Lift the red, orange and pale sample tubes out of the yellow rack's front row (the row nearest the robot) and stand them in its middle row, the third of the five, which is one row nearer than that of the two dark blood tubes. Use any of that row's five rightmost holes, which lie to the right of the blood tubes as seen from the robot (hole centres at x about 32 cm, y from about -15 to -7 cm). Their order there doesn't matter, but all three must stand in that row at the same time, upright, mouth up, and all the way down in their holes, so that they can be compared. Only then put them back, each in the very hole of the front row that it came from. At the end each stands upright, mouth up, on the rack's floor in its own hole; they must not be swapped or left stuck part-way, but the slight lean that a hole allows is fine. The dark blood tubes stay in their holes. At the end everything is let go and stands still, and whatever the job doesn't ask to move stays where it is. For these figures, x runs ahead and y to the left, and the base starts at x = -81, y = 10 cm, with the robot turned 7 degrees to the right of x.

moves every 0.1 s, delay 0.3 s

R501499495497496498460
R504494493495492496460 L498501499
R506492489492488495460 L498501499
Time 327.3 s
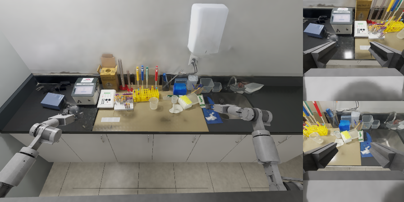C548 R606690414499568573600499502074e612642276 L373700400499566576600500502076e373644258 E500547

R507491486490485493476
R508489483488482492495
R508489481487480492500
R509488479486479491500
R509488477485478490500
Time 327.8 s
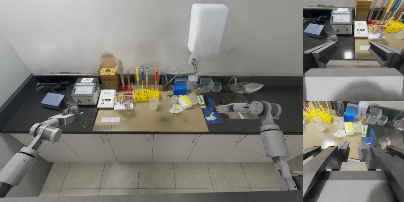C548 R607690408493577563598493519020e621640280 L373700400499565576600500502075e373644258 E500547

R509487478485478490500
R509487478484478490500
R508487479485479490500
R507487481486480491500
R507489483488482492500
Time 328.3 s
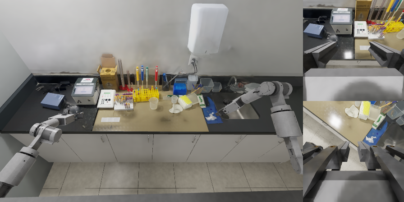C548 R609686395487593534579489560020e635631296 L373700400499565576600500502075e373644258 E500547

R506490485489483493500
R505492488491487495500
R504492493494491496500
R503495498497495497500
R501496502
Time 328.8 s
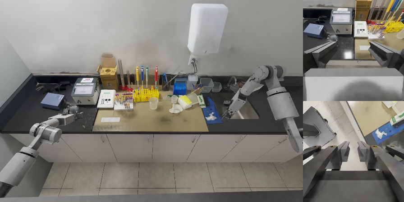C548 R612682382497600504548498587020e636621312 L373700400499565576600500502075e373644258 E500547

R501497503
R501498503
R501498503
R501497503
R501498502
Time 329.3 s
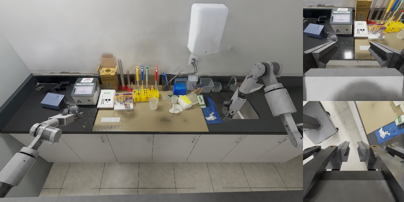C548 R613681380500600499543501590020e636619316 L373700400499565576600500502075e373644258 E500547

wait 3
B505499504
B510498509
B515497513
B518497516
B520496518
B520496518
B520496518
B520496519
B520496519
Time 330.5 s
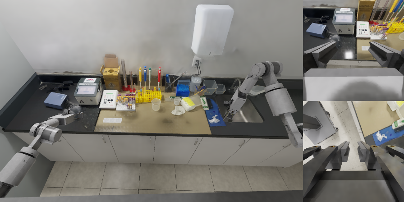C548 R615678380500600499542501591020e638616315 L375697400498565576600500502075e376642257 E500547

B520496519
B520495519
B520495519
B520495519
B520496519
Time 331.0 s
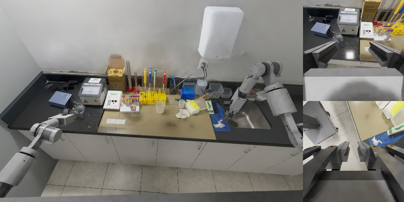C548 R617680381500600499543501590020e639618316 L376699401499565576600500502075e377643258 E500547

B520496519
B520496519
B520496519
B520495519
B520495519
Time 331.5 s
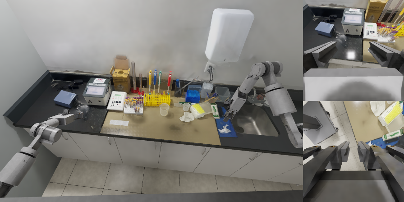C548 R617681383500600499541501591020e641619318 L377700400498565576600500503075e379644258 E500547

B520495519
B521496519
B521496519
B521496519
B520496518
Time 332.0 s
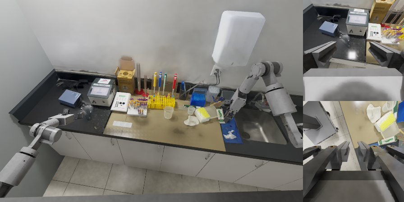C547 R621679377500600499544501590020e642617312 L381698402500565576600500500075e379642260 E500547

B520496518
B520496518
B520496519
B520496519
B520496519
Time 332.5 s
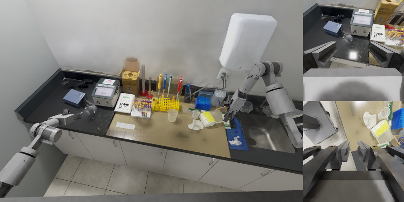C547 R616678383500600499542501591020e639616318 L375697402498565576600500502075e376641260 E500547

B520496519
B520496519
B520496519
B520496519
B520497519
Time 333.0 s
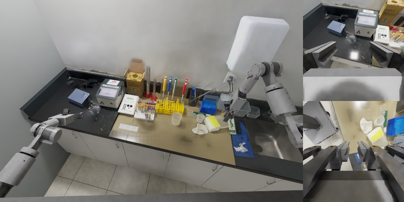C548 R618678380500600499542501591020e641616315 L378697399498565576600500502075e379641257 E500547

B520497519
B521497519
B521497519
B521497519
B521497519
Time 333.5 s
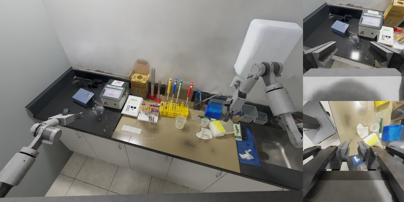C548 R611676382500600499542501591020e634614318 L371695401498565576600500503075e372640259 E500547

B520497519
B520497519
B520497519
B520497519
B521497519
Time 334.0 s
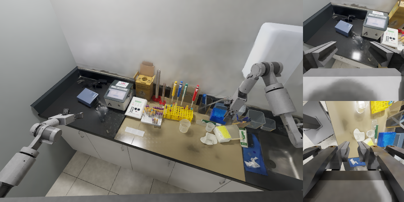C548 R616679380500600499543501590020e639617315 L376698400499565576600500502075e377642258 E500547

B521497519
B521498519
B521498519
B520497519
B520497519
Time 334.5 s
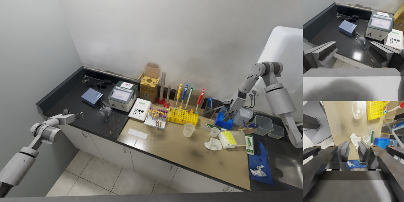C548 R618678380500600499543501590020e641616315 L378697400499565576600500502075e379641258 E500547

B520497519
B520497518
B520497518
B520497519
B521497519
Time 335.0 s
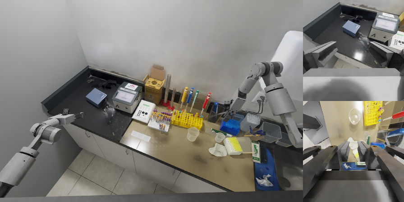C547 R616678380500600499543501590020e639616315 L376697400499565576600500502075e376641258 E500547

B521497519
B521497519
B521497519
B520497519
B520497519
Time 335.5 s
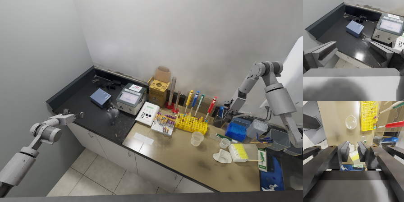C548 R617680379500600499543501590020e639618314 L377699399499565576600500502075e377644257 E500547

B520497519
B520497519
B521497519
B521497519
B521497519
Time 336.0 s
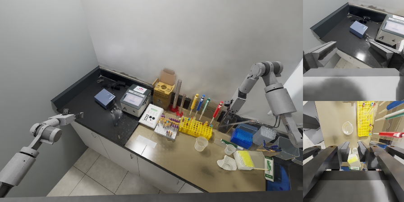C548 R621677377500600499543501590020e643615312 L381696398499565576600500502075e381641256 E500547

B521497519
B520497518
B520496519
B520496519
B520496519
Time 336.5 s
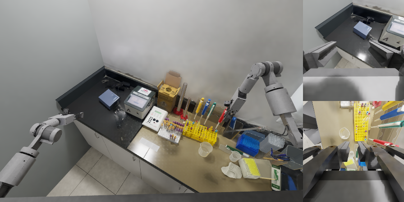C548 R617682377500600499542501591020e640620312 L377701396498565576600500503075e378646254 E500547

B516497514
B511499509
B506499505
hold
hold
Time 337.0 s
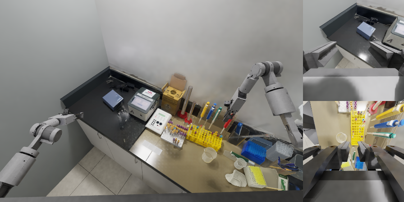C547 R619683379500600499543501590020e642621313 L379701400499565576600500502075e379646257 E500547

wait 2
R500507501e501507499 L500507500e500507500
R500514500e501514499 L500514500e500514500
R500518500e501519499 L500518500e500518500
R500518500e500519499 L500518499e500518499
R500518500e500519499 L500518500e500518500
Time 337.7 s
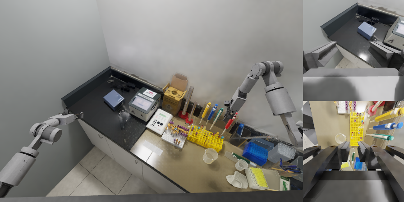C547 R620677381500600499542501591020e643615316 L380696399498565576600500503075e381640257 E500547

R499518500e500519499 L500518500e500518500
R500518500e501519499 L500518500e500518500
R500518501e501518499 L500518500e500518500
R500518500e500519499 L500518500e500518500
R500518500e500519498 L500518500e500518500
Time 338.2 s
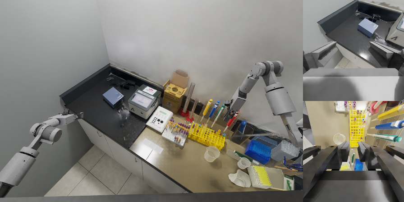C548 R618679381500600499542501591020e641617316 L377698399498566576600500503075e379642257 E500547

R500518500e501519499 L500518500e500518500
R499518500e501519499 L500518500e500518500
R499518500e500519499 L500518500e500518500
R500518500e500519499 L500518499e500518500
R500518500e500519499 L500518500e500518500
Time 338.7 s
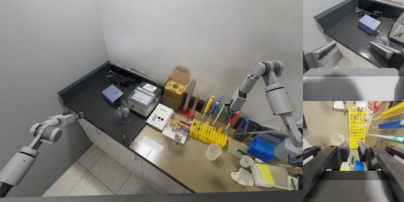C548 R619681381500600499543501590020e641619316 L378700400499566575600500502075e379645258 E500547

R499519500e500519499 L500519500e500518500
R500518501e501518499 L500518500e500518500
R500518501e501518499 L500518500e500518500
R500512500e500513499 L500512500e500512500
R500506500e500507498 L500506500e500506500
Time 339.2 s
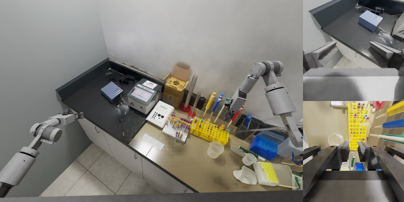C547 R618676387500600499543501590020e640613321 L378695408499566575600500502075e378639266 E500547

R499503500e501504499 L500503500e500504500
R500503500e501504499 L499503500e500504500
R500503500e501505499 L500503500e500505500
R500503500e501506500 L500503500e500506500
R500504500e501505499 L500503500e500505500
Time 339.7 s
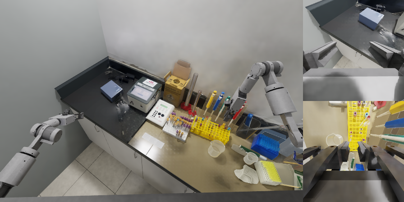C548 R617681378500600499542501591020e640619313 L377701397499566575600500502075e377644255 E500547

R499503500e501504499 L500502500e500504500
R499503500e501505500 L500503500e499505500
R500503500e501505500 L500503500e499506500
R500504500e501505499 L500504500e500505500
R500502501e500504499 L500503500e500503500
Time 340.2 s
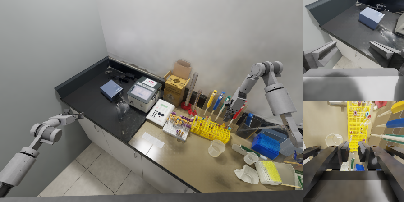C547 R616683383500600499542501591020e639620318 L375702401498566575600500503075e377645258 E500547

R500502500e501504499 L500503500e500504500
R500503500e501505499 L499502500e500505500
R499502500e501505500 Le499505500
Re501503499 Le500503500
Re501501499 Le500500500
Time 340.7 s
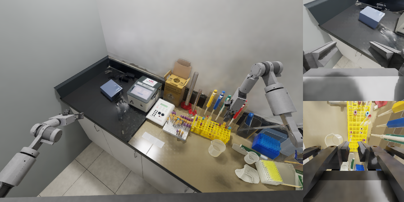C547 R616682383501600499542501591020e639620318 L375702401498566575600500503075e377645258 E500547

Re501501499 Le500500500
Re500501499 Le500500500
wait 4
R501513498501501501500
R501526495
R502538491
R501544490
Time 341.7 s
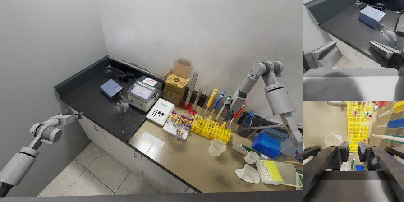C548 R618681380500600500542500591020e641619314 L378700399498566575600500503075e379644257 E500547

R501546491
R501545492
R501538495
R500531497
R499518499
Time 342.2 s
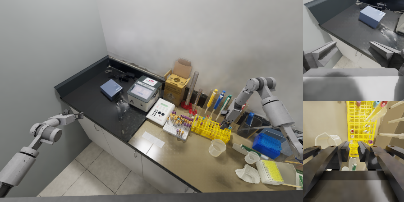C548 R619701377499600500543500590020e641625306 L378700399498566575600500502075e379644257 E500547

R499508500
R500503500
hold
hold
hold
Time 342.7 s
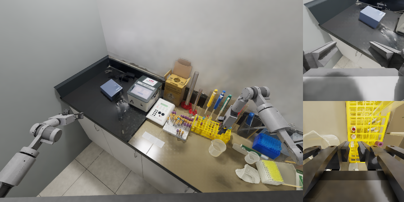C548 R619712376499600500544500590020e640627303 L378700399498566575600500502075e379644257 E500547

R500506498
R501511496499501500500
R501512496
R500511499
R500508500
R500505500
R500503500500500500480
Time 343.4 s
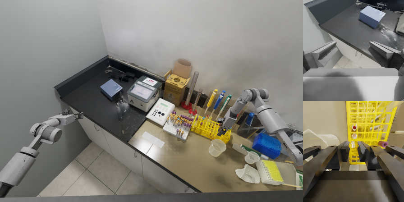C548 R619715375499600499544501590020e639628303 L378700399498566575600500502075e379644257 E500547

R500502500500500500480
R500501500500500500490
hold
hold
hold
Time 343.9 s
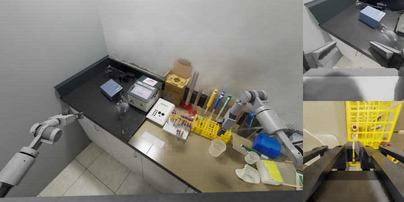C548 R619717375499600499544501590003e639628303 L378700399498566575600500502075e379644257 E500547

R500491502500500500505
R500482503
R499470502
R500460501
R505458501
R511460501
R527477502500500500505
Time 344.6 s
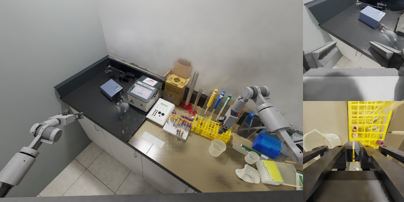C548 R619711374500600499543501590003e640627304 L378700399498566575600500502075e379644257 E500547

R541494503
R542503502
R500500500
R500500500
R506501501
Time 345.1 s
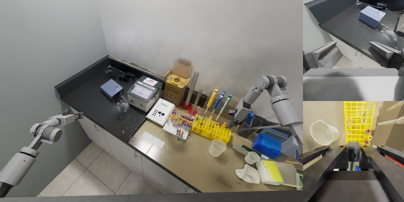C548 R631696376500600499543501590000e648622306 L378700399498566575600500502075e379644257 E500547

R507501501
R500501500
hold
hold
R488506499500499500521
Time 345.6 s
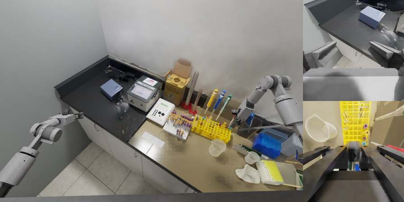C548 R634696377500600499544501590000e649621305 L378700399498566575600500502075e379644257 E500547

R476513497501499500521
R467522496501500500518
R465528496
R478529497
R491528498
R499520499
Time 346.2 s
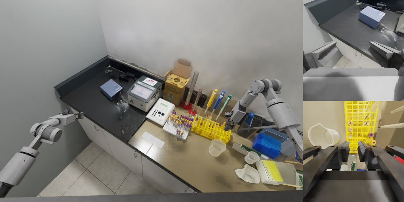C548 R623702375499600500544500590020e645625304 L378700399498566575600500502075e379644257 E500547

R500511500
R500504500
hold
hold
hold
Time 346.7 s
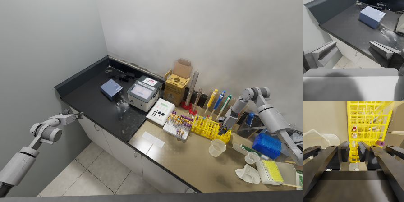C548 R619712375499600500543500590020e640628303 L378700399498566575600500502075e379644257 E500547

R501505500
R501510500499500500500
R501511500
R500510500
R500507500
R500505500
R500503500500500499480
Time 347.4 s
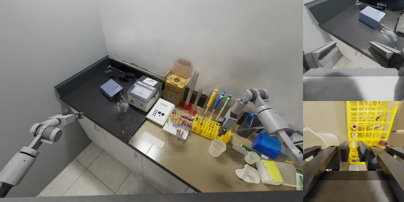C548 R620716374499600499544501590020e639628303 L378700399498566575600500502075e379644257 E500547

R500502500500500499480
R500501500500500500489
hold
hold
hold
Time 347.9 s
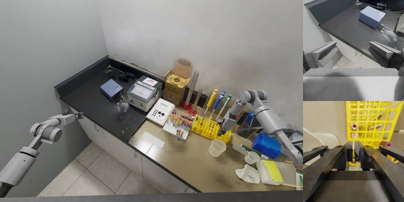C548 R620717374500600499543501590004e639628303 L378700399498566575600500502075e379644257 E500547

R499492501
R498483503
R499469502
R500460501
R505458501
R510459501
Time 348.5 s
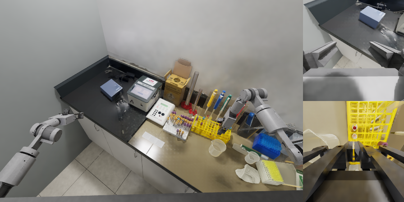C548 R619713375500600499543501590003e639627304 L378700399498566575600500502075e379644257 E500547

R527477502
R541494502
R542504501
R535507501
R518508501
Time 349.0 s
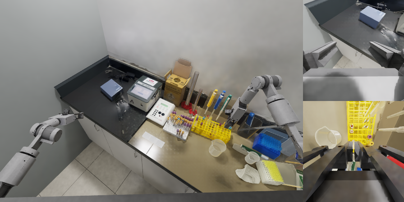C548 R626695376500600499543501590003e645623306 L378700399498566575600500502075e379644257 E500547

R503509501
R498509501
R499508500
R500505500
R500504500
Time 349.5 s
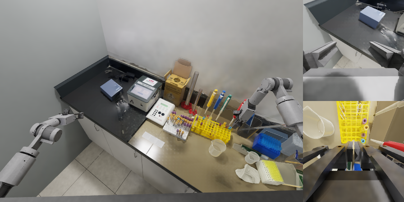C548 R638698377500600499544501590003e651621305 L378700399498566575600500502075e379644257 E500547

R500502500
hold
hold
hold
R500503499
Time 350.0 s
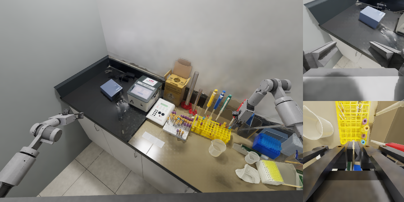C548 R637701377500600499544501590003e650621305 L378700399498566575600500502075e379644257 E500547

R500506499
R500509499
R500511499
R500516500
R500521500
R499524500
R499524500
R499519500
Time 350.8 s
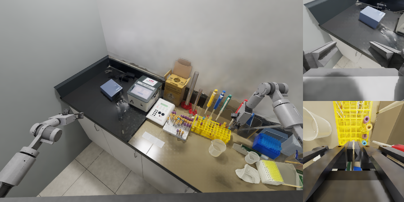C548 R637707377500600499544501590003e649623304 L378700399498566575600500502075e379644257 E500547

R500514500
R500509500
R500506499
R500503500500500500518
R500502500500500500518
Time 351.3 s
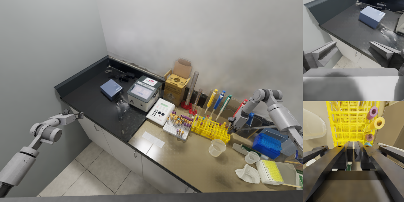C548 R637716377500600499544501590003e647624303 L378700399498566575600500502075e379644257 E500547

R500501500500500500516
hold
hold
hold
R500493500
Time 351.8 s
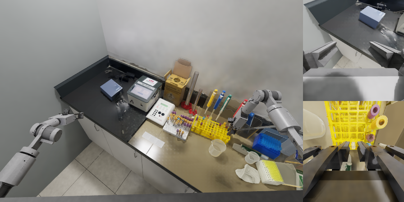C548 R637717377500600499544501590019e646624303 L378700399498566575600500502075e379644257 E500547

R500484500
R493476501
R486472502
R473484503
R462496505
R457501505
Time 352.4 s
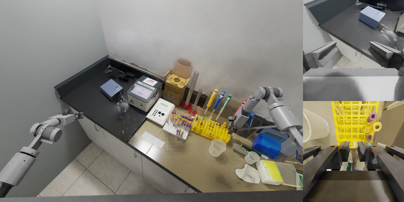C548 R635711376500600499543501590019e646624304 L378700399498566575600500502075e379644257 E500547

R457501505
R463503504
R468506504
R483508502
R495509501
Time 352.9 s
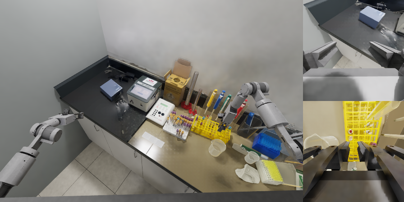C548 R616708379500600499544501590019e638626307 L378700399498566575600500502075e379644257 E500547

R500509500
R500508500
R500504500
hold
hold
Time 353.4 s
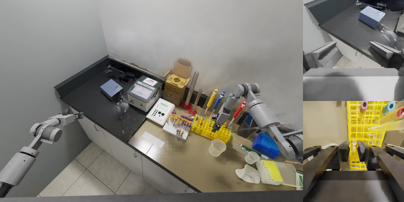C548 R610711379500600499543501590019e633627309 L378700399498566575600500502075e379644257 E500547

hold
R499505501
R499510502
R499511502
R499510500
R500507500
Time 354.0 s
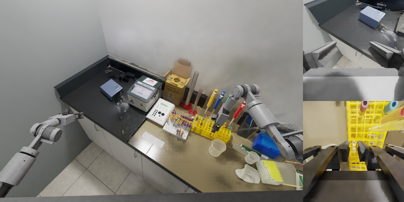C548 R610714379500600499544501590019e632627308 L378700399498566575600500502075e379644257 E500547

R500505500
R500503500500500500481
R500502500500500500481
R500501500500500500490
hold
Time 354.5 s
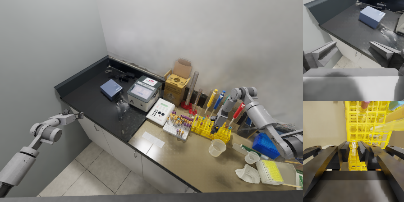C548 R610717380500600499544501590015e631627308 L378700399498566575600500502075e379644257 E500547

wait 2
R500490500
R500481500
R499468500
R500457500
R508458505
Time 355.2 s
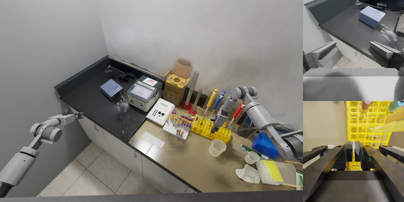C548 R610715379500600499543501590004e632627309 L378700399498566575600500502075e379644257 E500547

R515463509
R523483514
R528501517
R516508510
R502509504
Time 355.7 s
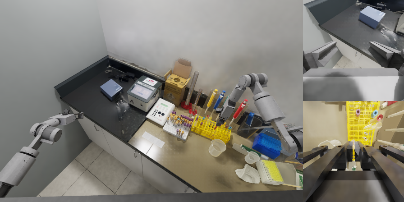C548 R614697382500600499543501590004e635623312 L378700399498566575600500502075e379644257 E500547

R498508502
R500507500
R500505500
R500504500
R500502500
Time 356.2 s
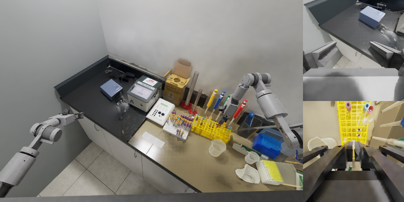C548 R619700386500600499544501590004e637621315 L378700399498566575600500502075e379644257 E500547

hold
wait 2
R501504500
R502507499
R501509499
R500510499
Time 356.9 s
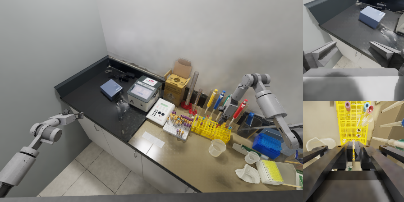C548 R619701386500600499544501590004e637621314 L378700399498566575600500502075e379644257 E500547

R499516500
R500521500
R500524500
R499524500
R499519500
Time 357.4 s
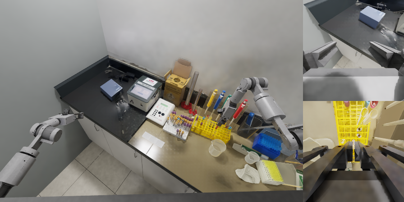C548 R619706386500600499544501590004e636622314 L378700399498566575600500502075e379644257 E500547

R499514500
R500509500
R500506500
R500503500500500500518
R500501500500500500518
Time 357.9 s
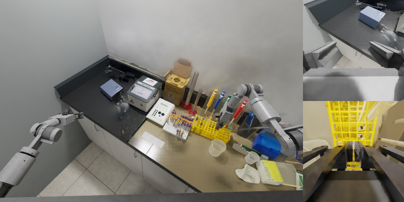C548 R619717386500600499544501590004e634623313 L378700399498566575600500502075e379644257 E500547

R500501499500500500516
hold
hold
hold
hold
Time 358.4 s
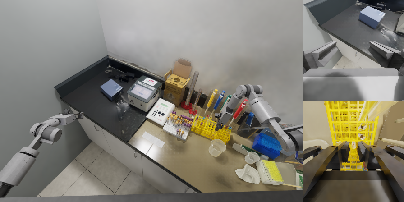C548 R619718386500600499544501590019e633623313 L378700399498566575600500502075e379644257 E500547

R499492501
R498484501
R496477494
R494473487
R490488479
R488503475
R493510483
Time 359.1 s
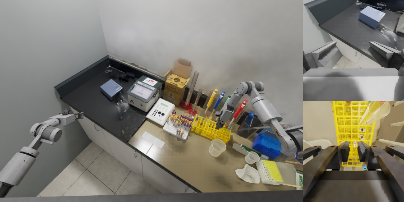C548 R618710384500600499543501590019e635624312 L378700399498566575600500502075e379644257 E500547

R498511495
R500509500
R500508500
R500504499
hold
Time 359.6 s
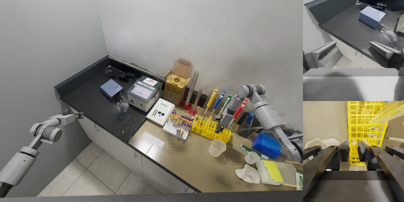C548 R615711377500600499544501590019e636627306 L378700399498566575600500502075e379644257 E500547

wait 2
R499505501
R498509502
R499510501
R500510500
R500507500
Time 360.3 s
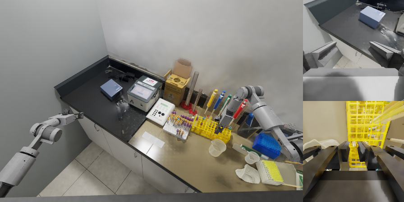C548 R615713377500600499544501590019e636627306 L378700399498566575600500502075e379644257 E500547

R500505500
R500503500500500500481
R500502500500500500481
R500501500500500500489
hold
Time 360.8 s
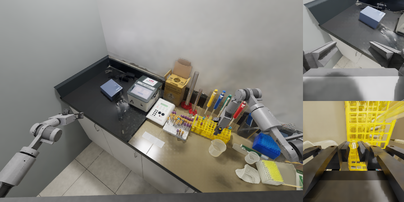C548 R615717377500600499544501590019e635628306 L378700399498566575600500502075e379644257 E500547

hold
hold
R500492500
R500484500
R501474500
R501465500
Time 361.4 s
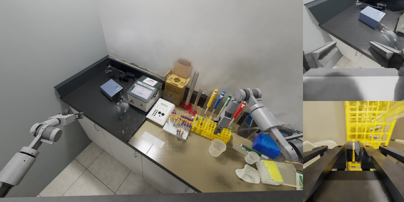C548 R615717377500600499544501590004e635628306 L378700399498566575600500502075e379644257 E500547

R502460500
R503459501
R518474505
R533489508
R535500507
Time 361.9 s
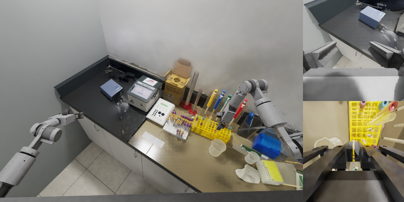C548 R615701377500600499543501590003e638625308 L378700399498566575600500502075e379644257 E500547

R530505507
R515508504
R502509502
R498508501
R499507500
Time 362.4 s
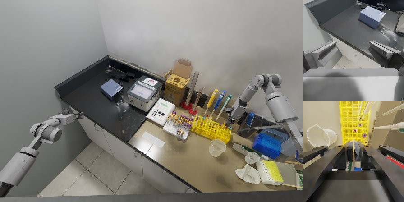C548 R628697381500600499543501590003e644621310 L378700399498566575600500502075e379644257 E500547

R500506500
R501504500
R501502500
hold
hold
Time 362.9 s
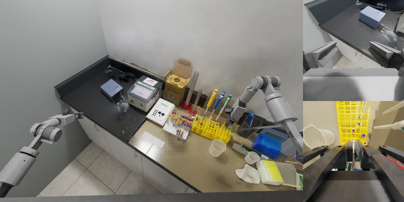C548 R628700382500600499544501590003e644622310 L378700399498566575600500502075e379644257 E500547

hold
R501503499
R502506498
R502509498
R501511499
R500516500
R499521500
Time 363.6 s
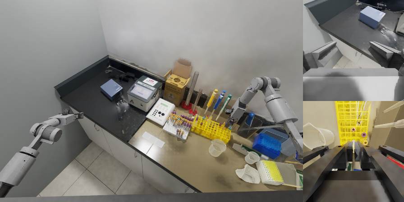C548 R629702382500600499544501590003e644622309 L378700399498566575600500502075e379644257 E500547

R499524500
R499524500
R500519500
R500514499
R500509499
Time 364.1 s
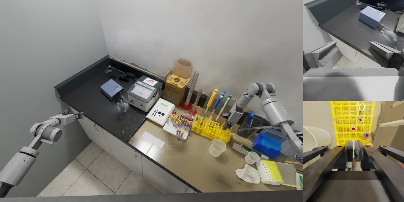C548 R629710382500600499544501590003e642623308 L378700399498566575600500502075e379644257 E500547

R500506500
R500503500500500500518
R500501500500500500518
R499501500500500500516
R500501500500500500505
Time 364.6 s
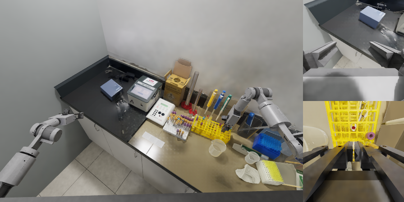C548 R629717381500600499544501590004e640624308 L378700399498566575600500502075e379644257 E500547

hold
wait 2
R500492500
R499483501
R492477504
R486473507
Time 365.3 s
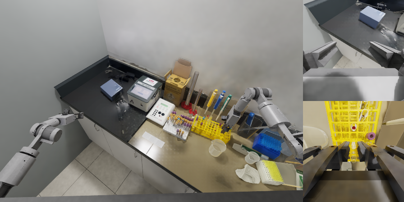C548 R628717381500600499544501590019e640624308 L378700399498566575600500502075e379644257 E500547

R479487511
R476502514
R484508509
R495509502
R499508500
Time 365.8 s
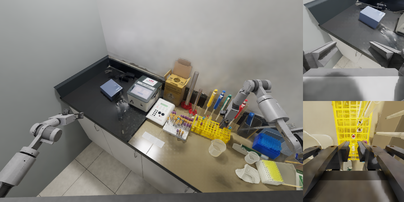C548 R623708384500600499544501590019e639623311 L378700399498566575600500502075e379644257 E500547

R500508500
R500505500
hold
hold
hold
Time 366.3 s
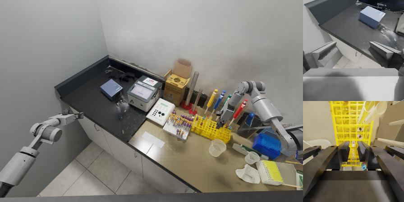C548 R619712386500600499544501590019e635623313 L378700399498566575600500502075e379644257 E500547

R500505500
R500509500
R500510500
R500510500
R500508500
R500505500
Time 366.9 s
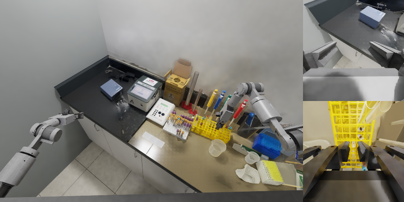C548 R619714386500600499544501590019e634623313 L378700399498566575600500502075e379644257 E500547

R500503500500500500481
R500502500500500500481
R500501500500500500489
hold
hold
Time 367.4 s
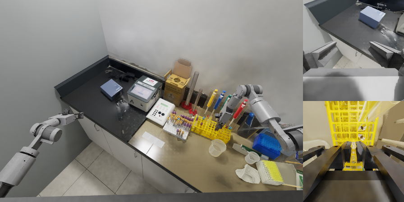C548 R619717386500600499544501590007e633623313 L378700399498566575600500502075e379644257 E500547

hold
R500491500
R500481500
R500467500
R500458500
R494459496
R487463491
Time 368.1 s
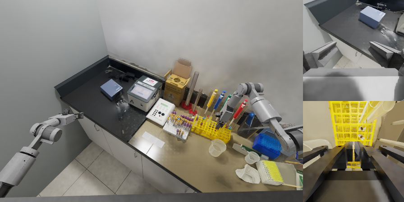C548 R619712385500600499543501590003e634623313 L378700399498566575600500502075e379644257 E500547

R480483485
R475501482
R484509487
R495510496
R500509500
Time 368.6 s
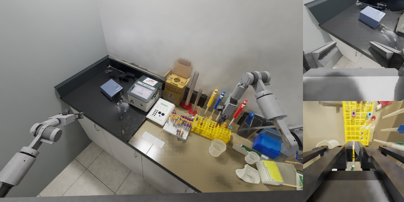C548 R613696382500600500544500590003e636623313 L378700399498566575600500502075e379644257 E500547

R500508500
R500506499
R500504499
hold
hold
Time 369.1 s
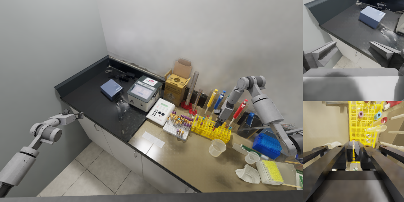C548 R610700379500600499544501590003e634625310 L378700399498566575600500502075e379644257 E500547

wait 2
R501503501
R501505500
R500508500
R500510500
R500516500
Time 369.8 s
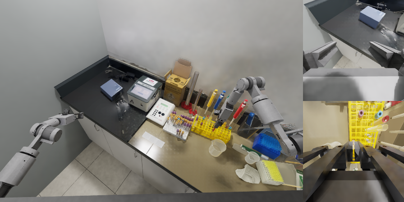C548 R610701379500600499544501590003e634625310 L378700399498566575600500502075e379644257 E500547

R499521500
R499524500
R499524500
R499519500
R500514500
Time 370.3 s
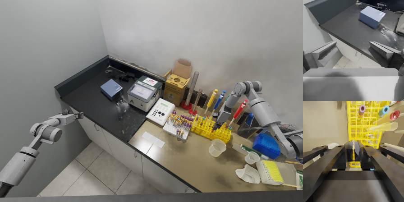C548 R610709380500600499544501590003e633626309 L378700399498566575600500502075e379644257 E500547

R500509500
R500506499
R500503500501500500518
R500502500501501500518
R500501500500501500516
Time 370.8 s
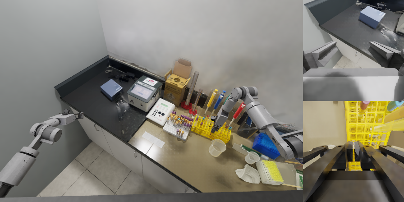C548 R610717380500600499544501590003e632627308 L378700399498566575600500502075e379644257 E500547

hold
hold
hold
R499492500
R499484501
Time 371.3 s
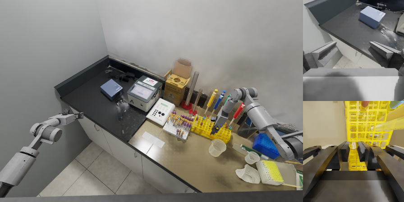C548 R610718379500600500544500590019e632628307 L378700399498566575600500502075e379644257 E500547

R507477502
R515472501
R530483502
R540497502
R539504501
R532506501
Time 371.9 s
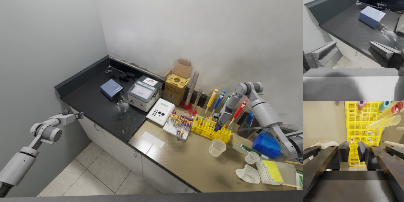C548 R613709379500600499544500590019e634626308 L378700399498566575600500502075e379644257 E500547

R516508501
R503510501
R499509501
R499508501
R500504500
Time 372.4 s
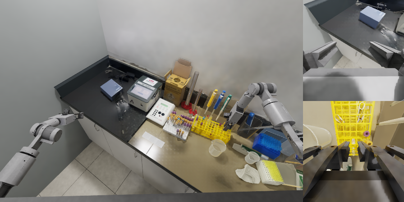C548 R629710381500600500545500590019e643624308 L378700399498566575600500502075e379644257 E500547

hold
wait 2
R499505500
R499509501
R500510501
R500510500
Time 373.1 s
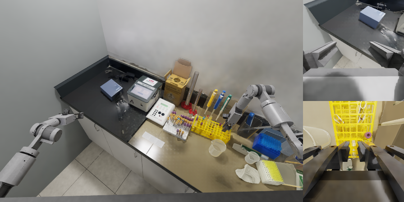C548 R628713381500600500545501589019e642624308 L378700399498566575600500502075e379644257 E500547

R500508499
R500505500
R500502500500499500481
R500501500500499500481
R500501500500500500490
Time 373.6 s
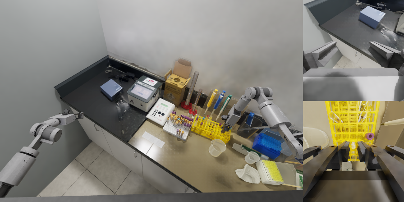C548 R628717381500600500545501589019e640624308 L378700399498566575600500502075e379644257 E500547

hold
hold
hold
R500490501
R500479501
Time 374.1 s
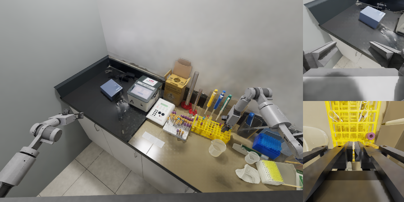C548 R628717381500600500544501590004e641624308 L378700399498566575600500502075e379644257 E500547

R500464500
R500454500
R489459497
R477468493
R469487491
R465502490
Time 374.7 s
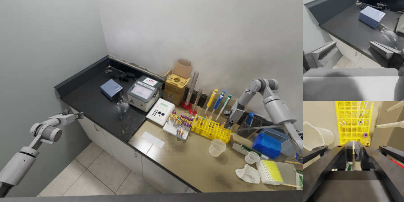C548 R628702381500600499544500590004e643623309 L378700399498566575600500502075e379644257 E500547

R478509493
R494510498
R501509500
R500507500
R500506499
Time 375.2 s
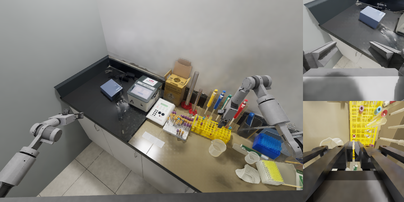C548 R614698377500600499543501590004e638625308 L378700399498566575600500502075e379644257 E500547

R500504500
R500502500
hold
hold
hold
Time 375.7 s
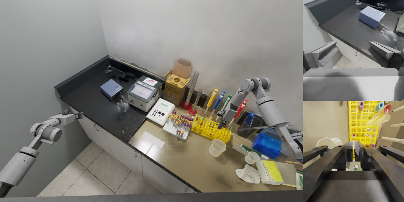C548 R615700377500600499544501590004e638625308 L378700399498566575600500502075e379644257 E500547

R500503500
R499506500
R500509500
R500511500
R500516500
R500521500
R501524499
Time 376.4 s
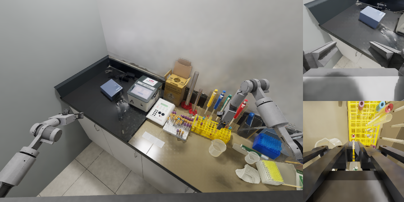C548 R615702377500600500544500590004e638626307 L378700399498566575600500502075e379644257 E500547

R500524499
R500519500
R500514500
R500509500
R500506500
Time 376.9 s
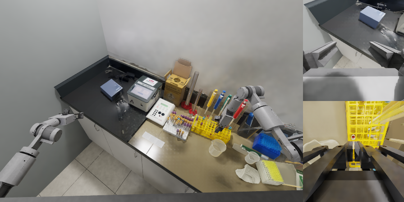C548 R615714377500600500544500590003e636628306 L378700399498566575600500502075e379644257 E500547

R500503500500500500518
R500501500500500500518
R500501500500500500516
hold
hold
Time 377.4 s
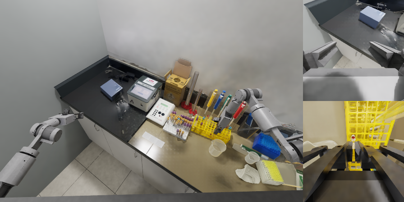C548 R615717377500600500544501590011e635628305 L378700399498566575600500502075e379644257 E500547

hold
R500491500
R500481501
R511476501
R523474500
R537485498
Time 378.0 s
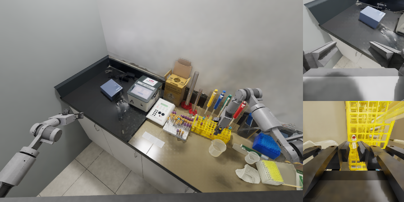C548 R614715377500600499543501590019e636628305 L378700399498566575600500502075e379644257 E500547

R546498497
R545505496
R538506497
R520508499
R503509501
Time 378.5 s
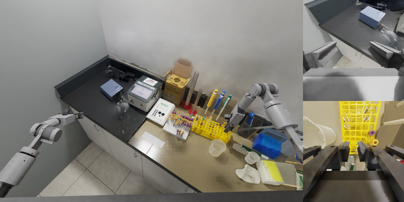C548 R630708377500600499543501590019e645625304 L378700399498566575600500502075e379644257 E500547

R498509501
R499508500
R500504500
hold
hold
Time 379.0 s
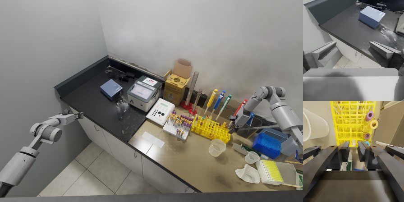C548 R637711377500600499544501590019e648624303 L378700399498566575600500502075e379644257 E500547

hold
R500505500
R500510501
R500511500
R500510500
R500507500
R499505500
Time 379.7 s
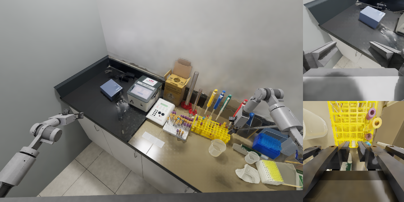C548 R638714377500600499544501590019e648624303 L378700399498566575600500502075e379644257 E500547

R499503500500500500481
R500502500500500500481
R500501500500500500489
hold
hold
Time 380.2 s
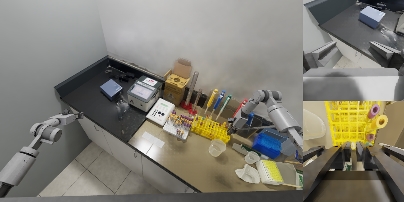C548 R637717377500600499544501590007e647624303 L378700399498566575600500502075e379644257 E500547

hold
R500492500
R500483500
R499471500
R500461500
R496459500
R492460499
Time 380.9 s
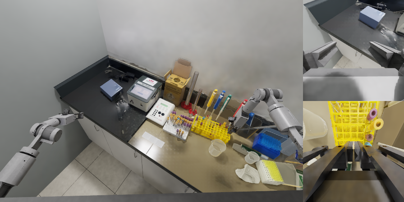C548 R637713377500600499543501590003e647624303 L378700399498566575600500502075e379644257 E500547

R476476498
R461493497
R460503497
R466506497
R482508498
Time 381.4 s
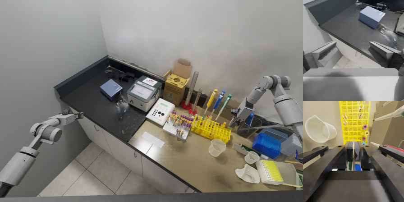C548 R631695377500600500544500590003e649622305 L378700399498566575600500502075e379644257 E500547

R495510499
R500509500
R500507500
R500505500
R500504499
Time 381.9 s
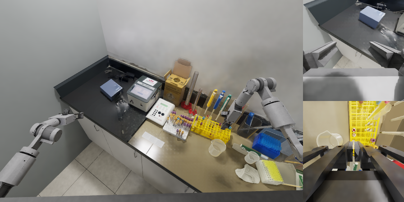C548 R619699375500600499544501590003e642625306 L378700399498566575600500502075e379644257 E500547

R500503499
hold
hold
hold
R499503500
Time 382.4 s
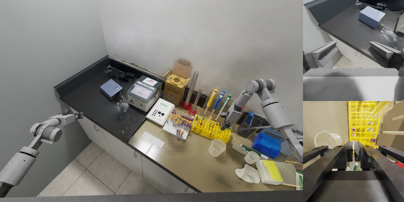C548 R619701375500600500544500590003e642626305 L378700399498566575600500502075e379644257 E500547

R499505500
R500508500
R500511500
R500516500
R500521500
R500524499
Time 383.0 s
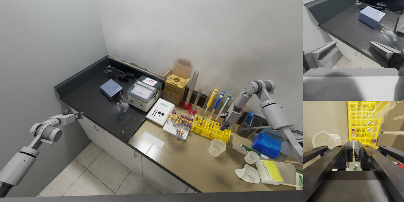C548 R619702375500600500544500590003e641626305 L378700399498566575600500502075e379644257 E500547

R500524499
R500519500
R500514500
R500509500
R500506499
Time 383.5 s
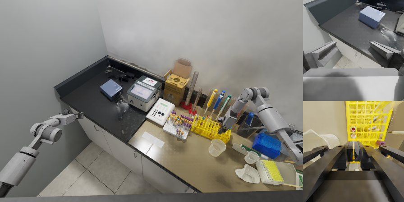C548 R619713375500600500544500590003e640628303 L378700399498566575600500502075e379644257 E500547

R500503500500500500518
R500501500500500500518
R500500500500500500516
R500501500500500500505
hold
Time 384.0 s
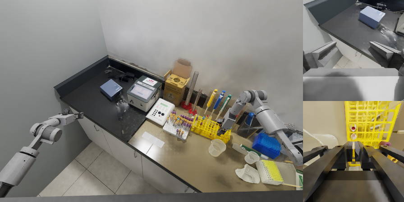C548 R619717375500600500544501590010e639628303 L378700399498566575600500502075e379644257 E500547

hold
R499490501
R498481502
R499467500500500500540
R500457497500500500540
R501454488500500500540
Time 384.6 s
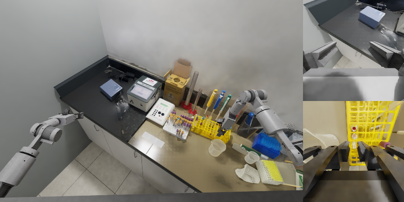C548 R619715375500600499544501590019e639628303 L378700399498566575600500502075e379644257 E500547

R501456480500500500525
R502466480500500500513
R501475484500500500506
R500487492
R500497498
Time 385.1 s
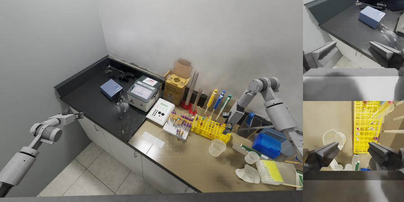C548 R619695370500600499543500590069e644626303 L378700399498566575600500502075e379644257 E500547

hold
hold
hold
hold
hold
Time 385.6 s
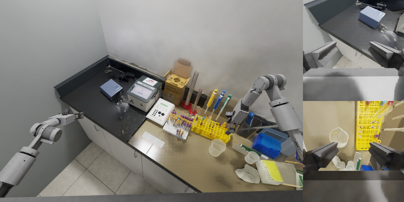C548 R619689366500600499543501590072e646625302 L378700399498566575600500502075e379644257 E500547

hold
hold
hold
hold
hold
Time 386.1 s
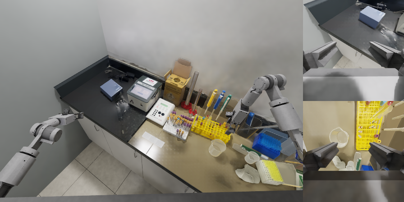C548 R619689366500600499543501590072e646625302 L378700399498566575600500502075e379644257 E500547

hold
hold
hold
hold
hold
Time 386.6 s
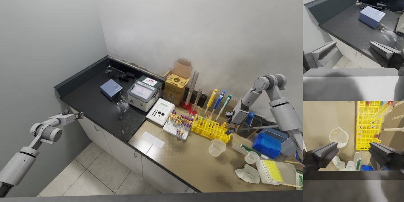C548 R619689366500600499543501590072e646625302 L378700399498566575600500502075e379644257 E500547

done
